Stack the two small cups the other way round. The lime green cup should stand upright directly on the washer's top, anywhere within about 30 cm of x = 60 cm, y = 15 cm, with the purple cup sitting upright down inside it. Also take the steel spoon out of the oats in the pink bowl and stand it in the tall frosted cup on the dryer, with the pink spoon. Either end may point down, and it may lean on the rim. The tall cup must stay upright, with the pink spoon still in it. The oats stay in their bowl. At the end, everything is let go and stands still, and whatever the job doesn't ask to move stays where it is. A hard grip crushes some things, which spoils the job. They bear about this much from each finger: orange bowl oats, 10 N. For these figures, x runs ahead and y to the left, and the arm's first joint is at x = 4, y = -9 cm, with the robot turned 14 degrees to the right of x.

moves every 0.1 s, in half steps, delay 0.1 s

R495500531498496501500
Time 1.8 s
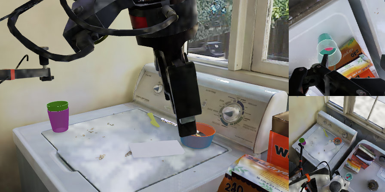C516 R515538345519595524488478597084e384456326

R487502560498492501500
R479502609496486499500
R471502643494484500500
R465500666493482498494
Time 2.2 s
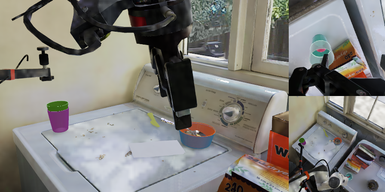C516 R513539354517596523482480596084e384456327

R463500674493480498494
R465502674493480496493
R467502671493480498500
R471504672493482498495
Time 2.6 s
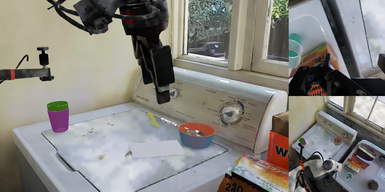C516 R507539381515597520471485594077e385456329

R476502673493482498500
R481500675493480498495
R484500679494480500500
R486500680494480500500
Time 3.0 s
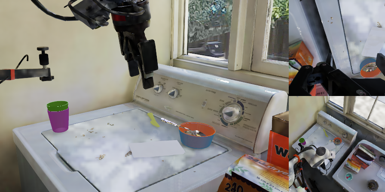C516 R500540407514597518460488591072e390455333

R488502679491480499500
R489502681491480499496
R487502682489480499500
R485502682490482501494
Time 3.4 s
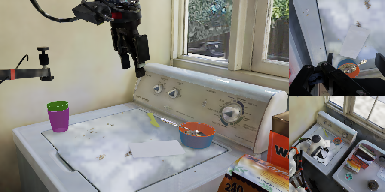C516 R494540433512598517449492586068e400454342

R482504681490482501500
R475506679488482502500
R469506679488482502500
R458510676488482502495
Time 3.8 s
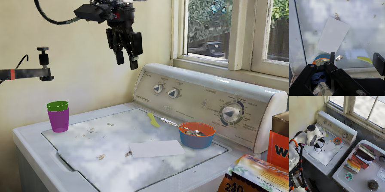C516 R489541459512598515440495580064e412457354

R451512674488480502495
R439516669488480502494
R431518665488478502500
R416524655487478500495
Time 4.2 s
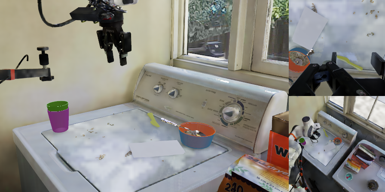C516 R478544484510599511430499572058e421463368

R405528646487476500500
R391534628487476500494
R381536616487476500500
R372540600487478500495
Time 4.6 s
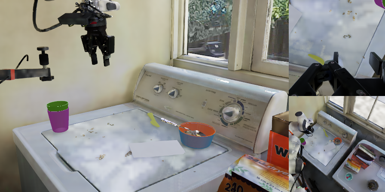C516 R461549504508599507421502561052e424473383

R366544589487480498500
R362554561489480497495
R359564539489478497500
R368574499489478497495
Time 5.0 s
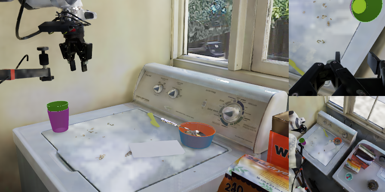C516 R438557516507600503413505550047e420480394

R379580468489478497500
R404574446491482497500
R423566434494484495500
R452544437498488492500
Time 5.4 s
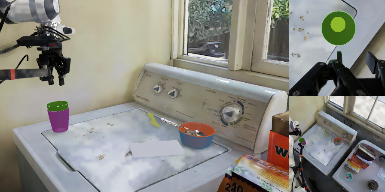C516 R418570513506600498408506538043e416482397

R470524444500492492500
R490504459501496491500
R499492471502498493500
R505486482503500495500
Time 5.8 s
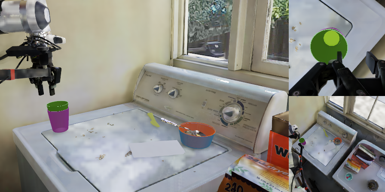C516 R411577507506600496406507533043e415479394

R509486487503502495500
R507488489
R508492491
R506492492
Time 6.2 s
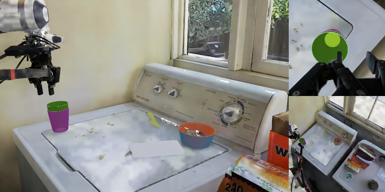C516 R411576506507600496406508533043e415478393

R505494494
R503496497
hold
hold
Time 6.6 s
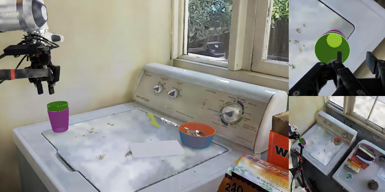C516 R412575505509600497406509534043e414476392

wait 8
R501522504499500498500
R503540503499500496500
R505556503496500495500
R503566503496500495500
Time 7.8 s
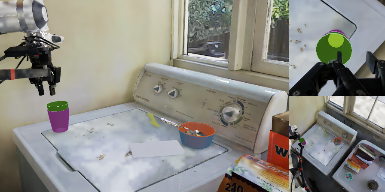C516 R413577505510599497407511534043e414477392

R501556504
R499544504499500496500
R499526504
R497512503
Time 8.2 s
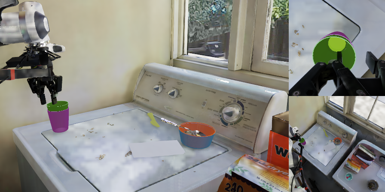C516 R414585505512599495407513534043e415479395

R497504503
R497500503
R497500503499500498460
R499500502499500498460
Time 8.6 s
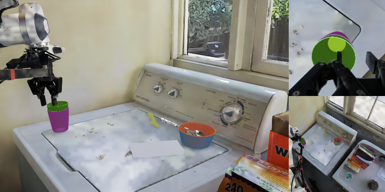C516 R414586505512599495407513534042e415480395

R499500502499500498460
R499500502500500500469
R501500502500500500478
R501500502500500500488
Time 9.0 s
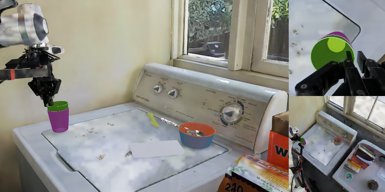C516 R414586505513599495407514534009e414480395

hold
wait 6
R500478500
R500456500
R499434498
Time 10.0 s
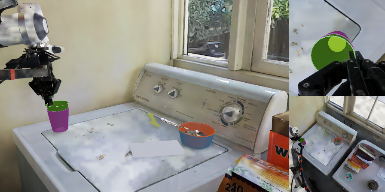C516 R414585506513599496407514534004e414480395

R498418492
R496406487
R492400481495498504496
R490408480495498504496
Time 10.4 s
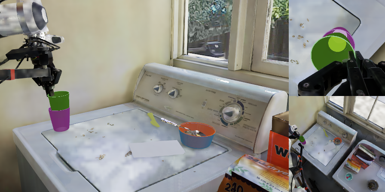C516 R415576508515599497408515535004e413478394

R490416480494496506496
R490444480494496506496
R490468480494496506496
R490486480494496506496
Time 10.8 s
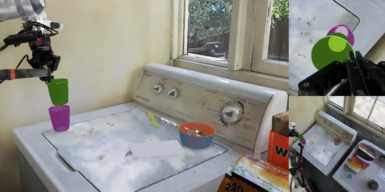C516 R415565508515599497408515536004e412476392

R490494480494496506496
R488494481495496506496
R488494483495496506496
R491494484495496506496
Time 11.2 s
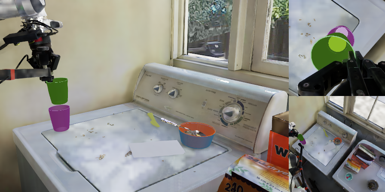C516 R415564507515599496408515535004e412476392

R496492487
R500492492
R503494495
R503498497
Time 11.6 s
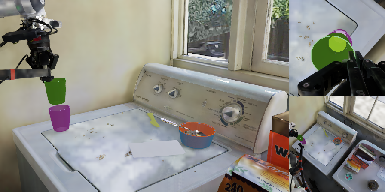C516 R413563506513599495407514534004e412475391

hold
R501504498
R499504498
R498504499
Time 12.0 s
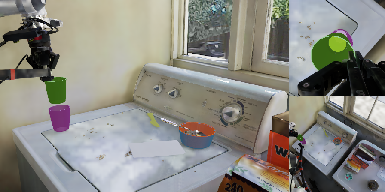C516 R414563506513599495407514534004e412475391

hold
hold
hold
hold
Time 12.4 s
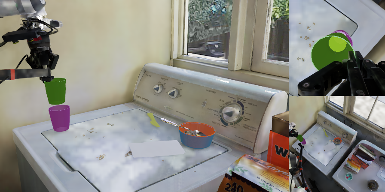C516 R414563505513599494407514533004e412475391

hold
R529498514500494500496
R556496525499488498496
R596502542497480497496
R624510558494472495496
R626552564492468494496
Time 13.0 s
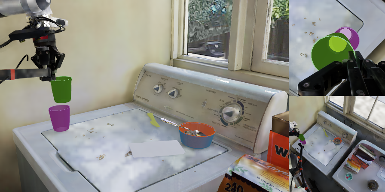C516 R421562507513599495405514528004e414476392

R614590565492466494496
R582616556492472494496
R554622548494478495496
R532612544499486496496
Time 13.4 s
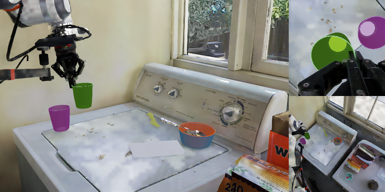C516 R436572511515599493402516513004e419484398

R522598537501490496496
R518572532503494495496
R515552529502496493496
R514530525502496493496
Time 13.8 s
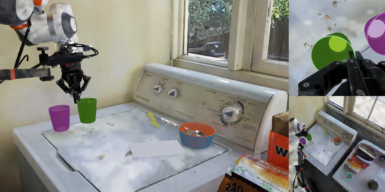C516 R438586513514599492402515509004e421491402

R512516526504496493496
R512510526504496493496
R511508524504496493496
R513508521502496493496
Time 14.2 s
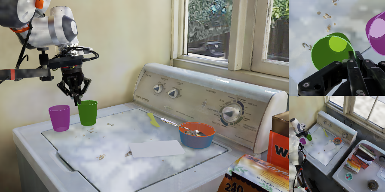C516 R438588514514599492402515509004e421492403

R513508521502498493496
R510510518
R505510515
R503508510
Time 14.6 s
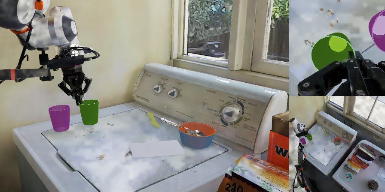C516 R440588515517598493402517508004e421493404

R502504506
hold
hold
R501496496
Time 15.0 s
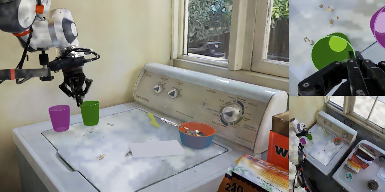C516 R440589517517598494402518508004e421494405

R499498496
R498498494
R498498494
R498498494
R498498494
R498498494
R498498494500500500537
R498498494498500501537
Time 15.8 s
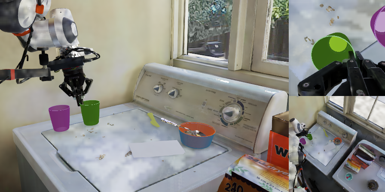C516 R440589517517598494402518508005e421494405

R498498494498500501535
R498498494498500501526
R498498494498500501517
R498498494500500500509
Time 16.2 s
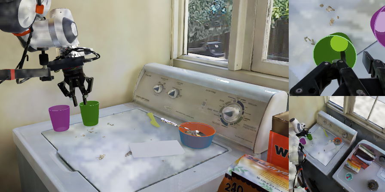C516 R440589517517598494402518508036e421494405

R498498494
R498498494
R499498496
hold
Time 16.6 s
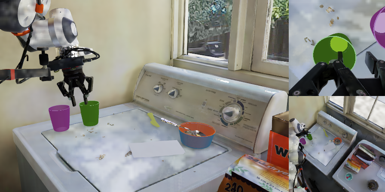C516 R440589516518598494402518508040e420494405

hold
hold
hold
R496470501
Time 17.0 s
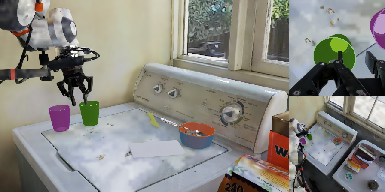C516 R440589516518598493402518507040e420493404

R492438500
R445434483504516505500
R400440466507530510500
R371464454508538512500
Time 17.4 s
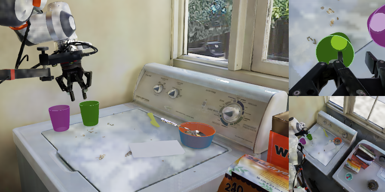C516 R437583516517598495402517511040e419490402

R364486445508538512500
R392500456509532508500
R420506464508526506500
R456506478506516505500
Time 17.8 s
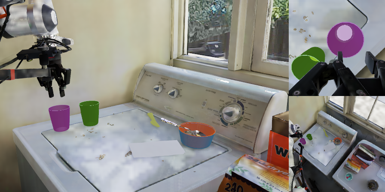C516 R419579509511599495405512528040e415482397

R478502490506510505500
R490500501505506503500
R494500506505504503500
R497500509
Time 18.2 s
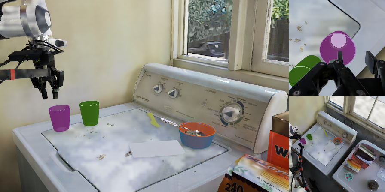C516 R415580506510599496406511533040e414479394

R497500509
R499498509
R498498507
R499498502
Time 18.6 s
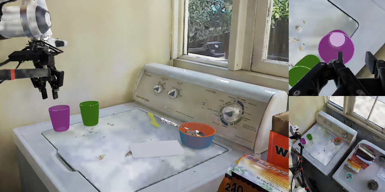C516 R415580507509600497406510534040e414479394

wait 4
R498520501498500499500
R498540501496500495500
R498554501496500493500
R497566505496498493500
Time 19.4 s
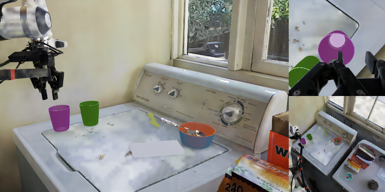C516 R415581507509600496407510535040e414479395

R499560509496498493500
R504550511498498492500
R504532513498498494500
R507518515500498494500
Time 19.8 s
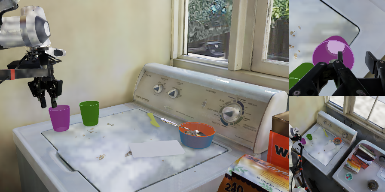C516 R413589506510599494407512534040e413481397

R507510515
R507508517
R507508515501498496460
R507508515501498496460
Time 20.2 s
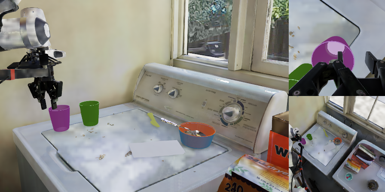C516 R414589506511599494407512534039e413481397

R505508515501498496462
R502508514499500498472
R501506510500500500481
R500504506500500500490
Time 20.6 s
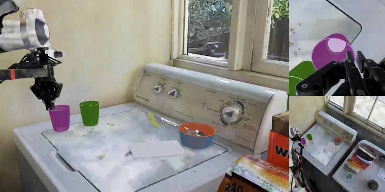C516 R414590507513599495407514534007e413482398

hold
hold
R501502496
R500502494
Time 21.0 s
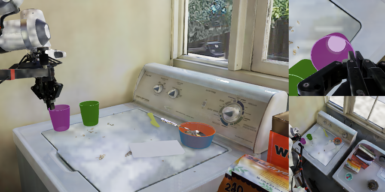C516 R414590508513599495407514534004e413483399

R500502494
R500502494
R500502494
R500502494
R500502494
R500500494
R500500494
R500500494
R500500494
R500500494
R501500496
R501500496
R501500496
R501500496
R501500496
R499500496
R499474496
R499446496
R498408501
R496372507
R498348513
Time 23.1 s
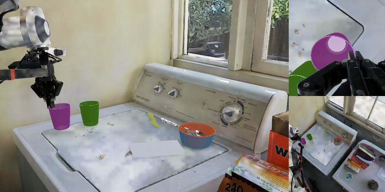C516 R415586506515599492407516534004e413482397

R501340516504498505496
R523360528501486504496
R543386539499474502496
R566434553497468503496
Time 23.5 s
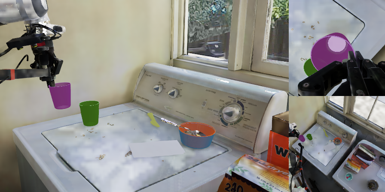C516 R418566506517598492407518532004e412478394

R584472564497466503496
R593504572496468501496
R592522576498470501496
R574522569500476500496
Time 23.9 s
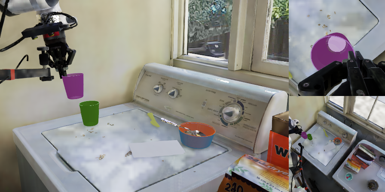C516 R430561510518598491404519518004e414481397

R554514561500480500496
R532500549502486501496
R514488540504490501496
R506482534504492501496
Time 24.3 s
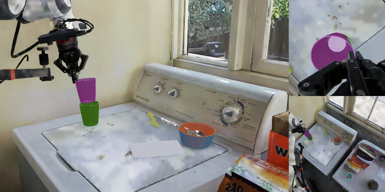C516 R438566515519598490402520510004e416489402

R502480529504494501496
R502480527504494501496
R501482525504494501496
R501486523504496499496
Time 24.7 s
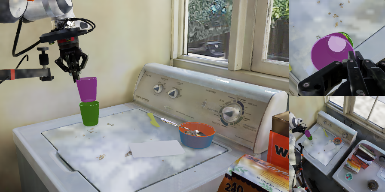C516 R438565516518598491402519509004e416490403

R503490516
R503494510
R504498505
hold
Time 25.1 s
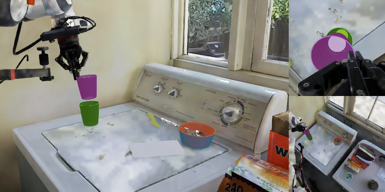C516 R438564518519598492402519507004e416492405

hold
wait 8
R501524496
R501550496501500502497
R502576493
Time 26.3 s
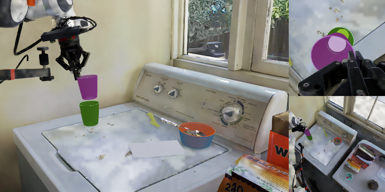C516 R439565518519598492402520507004e416492405

R501592498504500505497
R502594499504502505497
R502588499506502506497
R501568502506504505497
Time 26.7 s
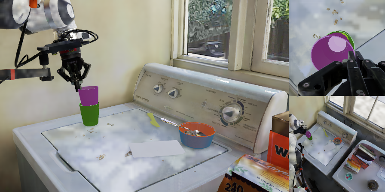C516 R439576517519598491402519505004e417493405

R499550502506504505497
R497528503506504505497
R495514506507506504497
R495508506507506504497
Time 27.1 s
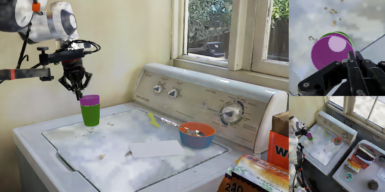C516 R440583517518598490402518505004e418495406

R495506506507506502496
R493506504505504503497
R493506504505504503497
R494504502505504503497
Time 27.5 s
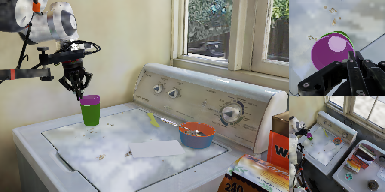C516 R440584517518598491402518506004e418495406

R496502499
R495498497
R494494495
R494492495
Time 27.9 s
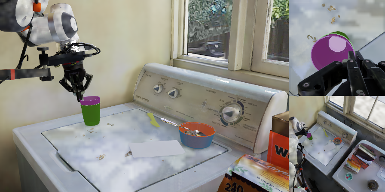C516 R440585518517598493402518508004e419494405

R495494497
R495498497
hold
hold
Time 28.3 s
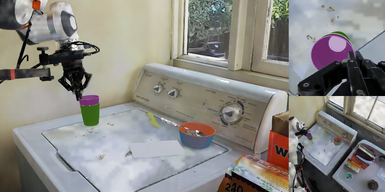C516 R439584517517598493402517508004e419493405

hold
hold
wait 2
R501500502500500500537
R501500502500500500537
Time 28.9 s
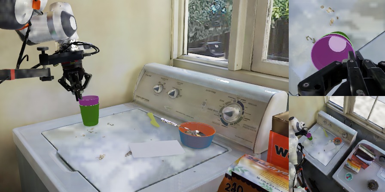C516 R439584517516598493402517508005e419493405

R501500502500500500535
R501500502500500500526
R501500502500500500518
R501500502500500500509
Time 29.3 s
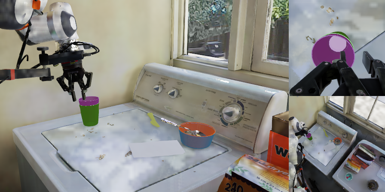C516 R439584517516598493402517508036e419493405

hold
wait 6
R501470502
R501440502
R517398495502504499500
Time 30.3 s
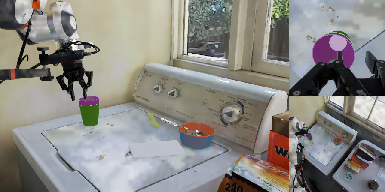C516 R439583518516598494402517508041e419493404

R532366482502508499500
R568362462510526497500
R603372447515540493500
R630390433520552492500
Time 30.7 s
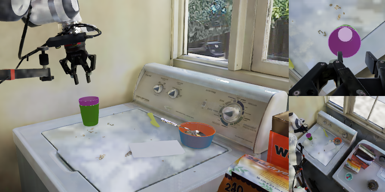C516 R445565518516599498403517517041e419488401

R642408423522556491500
R642426417524558490500
R638436412526560490500
R631456403526562490506
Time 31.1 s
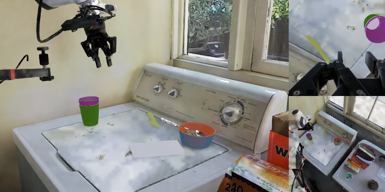C516 R468550511521598506412516546041e423479391

R625470397529562491506
R617494389529562491505
R608514381529562491500
R599540371529562491500
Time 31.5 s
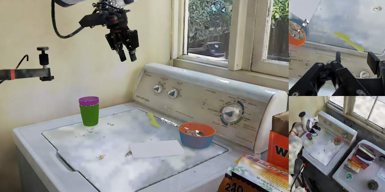C516 R491544499529595513433511573047e424471381

R591558367529560491500
R582578372528560489500
R574592381528560487500
R552598411528560487500
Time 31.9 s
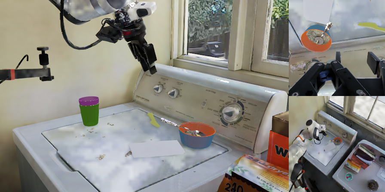C516 R508552483537591517461499592047e424466373

R533600438528560489500
R512598469528558489505
R500596494530556489505
R493582511524546490500
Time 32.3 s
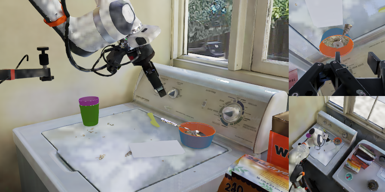C516 R516566473548586516492486599050e425466372

R493570517519534492500
R496544514511520495500
R501522510505510496500
R506506505
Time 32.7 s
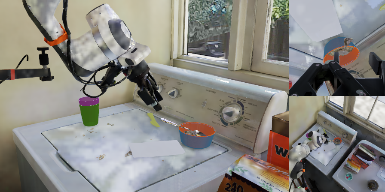C516 R514576475552584515510477597052e425469377

R507500504
R506500505
R503504503
R501504504
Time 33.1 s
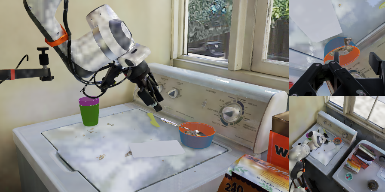C516 R515576475553584515512476596052e425469377

R501504504
R501504504
R502502501
hold
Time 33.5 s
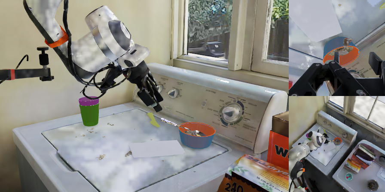C516 R515576475554583514511476597052e425470378

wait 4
R505518503
R512538505
R519554507500498500500
R521566508
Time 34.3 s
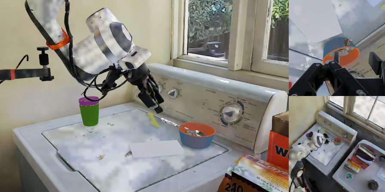C516 R516579476554583515510476597052e426471379

R524564509
R522560512
R520544511
R517532509
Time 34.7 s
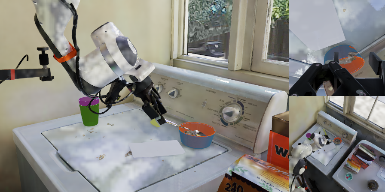C516 R518588476553583515510477597052e429475384

R512516507
R507504504
R505498503500500500460
R504498501500500500460
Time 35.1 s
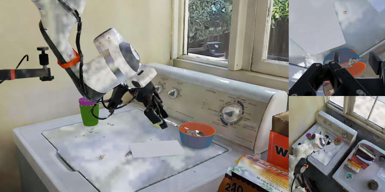C516 R519591477553583515509477597051e430478386

R502498499500500500460
R501500498500500500460
R501500498500500500470
R501500498500500500478
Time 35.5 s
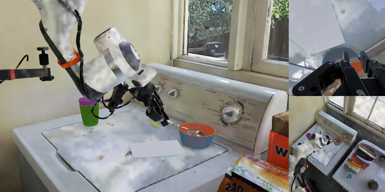C516 R520591478554583515509476597020e430478386

R501500498500500500481
R501500498500500500481
R501500498500500500481
R500500500
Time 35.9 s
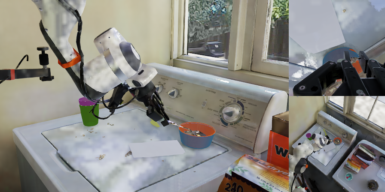C516 R520591477554583515509477597019e430478386

hold
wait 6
R494470500
R488438502
R483398491
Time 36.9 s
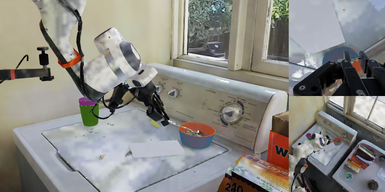C516 R520590478554583515509476597019e430477385

R478368475
R484356434500512515490
R487356397504522528490
R493368362509530537490
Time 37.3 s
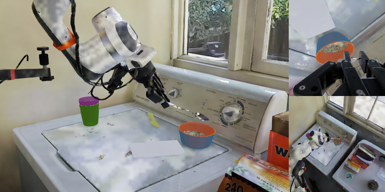C516 R520573478554583517513473595019e427471379

R498378342511532543490
R497392332512532545490
R495400332514532546490
R493412335517532547490
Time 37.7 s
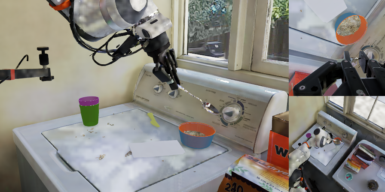C516 R526554457541590514536470588019e423462363

R494420339517530547490
R496432338518528545490
R501438339518528545490
R505446339519528542490
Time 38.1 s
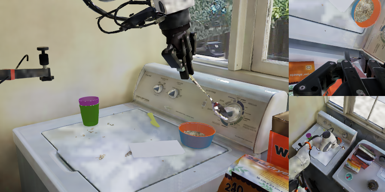C516 R530541432525596516558472576019e419458352

R508450343519526540490
R514454347521526540490
R515456351523526541490
R520460354523526541490
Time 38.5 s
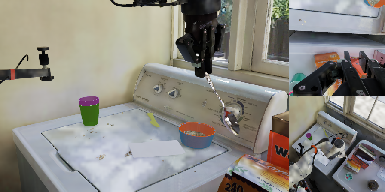C516 R535534405511597520576479562019e418457344

R524460354522526539490
R532466358522524539490
R539470361522524539490
R540478364521522535490
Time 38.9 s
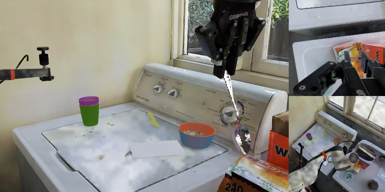C516 R539529378497596529589489545019e422457341

R542484364521520533490
R529494382515510523490
R516502397512502513490
R507504433509496508490
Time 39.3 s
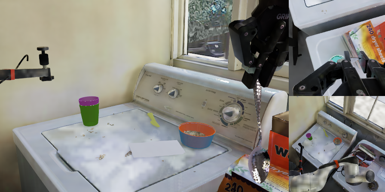C516 R544528354488593536595499532019e432461340

R498500461509494503490
R497492490509492501490
R496488507509492501490
R495486516509492501490
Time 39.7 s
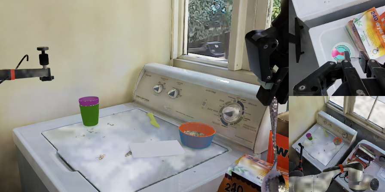C516 R545530344487592536595501531019e435463339

R495486516509492501490
R495488516509494501490
R495490516509494501490
R498492513507494502490
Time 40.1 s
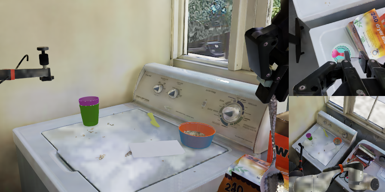C516 R544529345487592537595501532019e436463339

R499494509504496501490
R501498504
hold
hold
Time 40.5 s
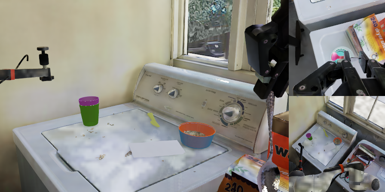C516 R544528346485591539594500534019e436463339

hold
hold
hold
hold
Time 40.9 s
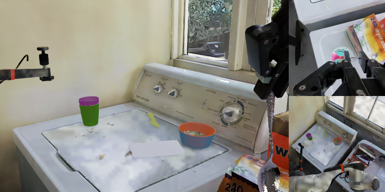C516 R544528346485591539594500535019e436463339

hold
R489510518
R478522538
R474546546
R474564544
R480582531
R484592522
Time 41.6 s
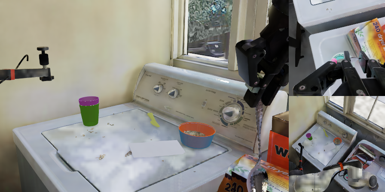C516 R543534352483591539593501536019e436463341

R486602515
R488608514
R486610510
R486608509
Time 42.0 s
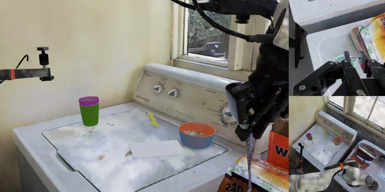C516 R542549354483591538594502535019e436463342

R489600505
R492590502
R496570501
R498554501
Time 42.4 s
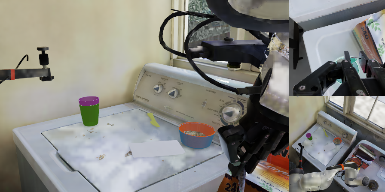C516 R540563353483591539594503534019e438464343

R499532502
R501518504
R501508504
R501506504
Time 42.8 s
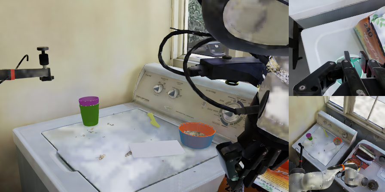C516 R540567353483591538594503535019e439465343

R499506504
R499506504
R497504505
R495502504
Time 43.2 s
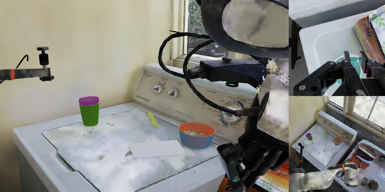C516 R541568353484591538594502535019e439465343

R494496502
R494494500
R496492499
R498494501
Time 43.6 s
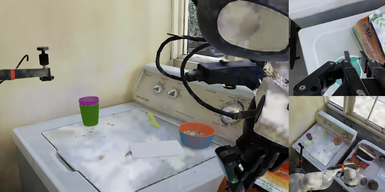C516 R540569354485591539594501534019e438464343

hold
hold
R500504500
R501504498
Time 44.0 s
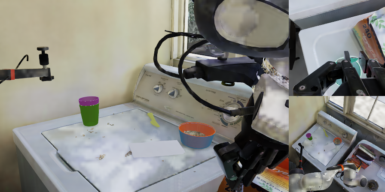C516 R540568354486591539594500534019e438464342

R501504498
R503504497
R503502497
R503502497500500500528
R503502497500500500528
R501502498500500500528
R502502499500500500520
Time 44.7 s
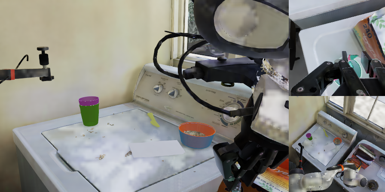C516 R540568354486591539594500534031e438464342

R502502499500500500511
hold
hold
hold
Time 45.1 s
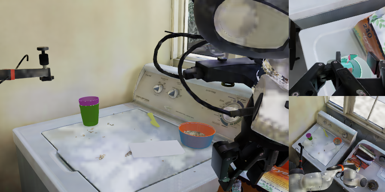C516 R540568354486591539594500534046e438464342

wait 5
R503470497
R505440494
R503408491
R496386489
R488392489
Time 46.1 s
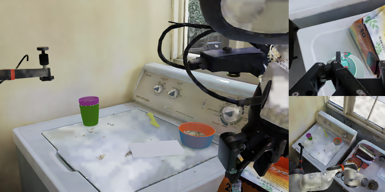C516 R542562353487591540594498535046e437464342

R483408486498502507500
R480442489496502507500
R481470491494502508500
R481488491494502508500
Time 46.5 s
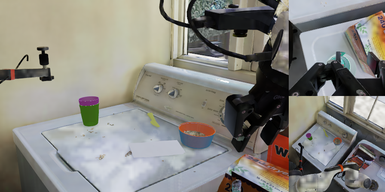C516 R543550353489590542594496535046e434462340

R481494493494502508500
R481494493494502508500
R481494493494502508500
R484492496496500507500
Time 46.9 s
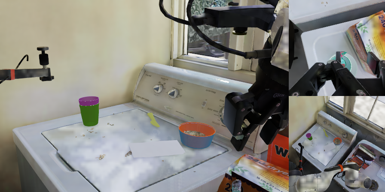C516 R542550352487591541594497535046e434462340

R489492499
R494492500
R498496501
hold
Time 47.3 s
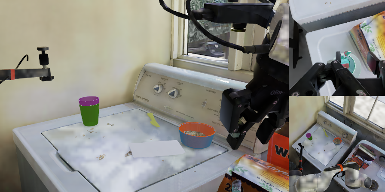C516 R541549351485591539594501535046e434462340

hold
hold
hold
hold
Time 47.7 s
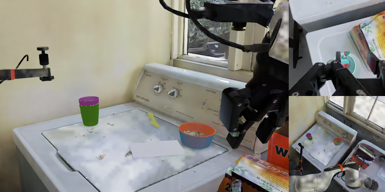C516 R541549351485591539594501535046e434462340

hold
hold
hold
hold
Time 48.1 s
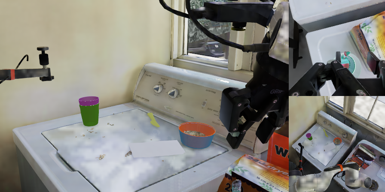C516 R541549351485591539594501535046e434462340

hold
hold
hold
hold
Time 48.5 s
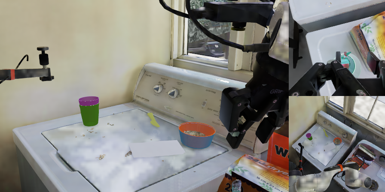C516 R541549352485591539594501535046e434462340

done
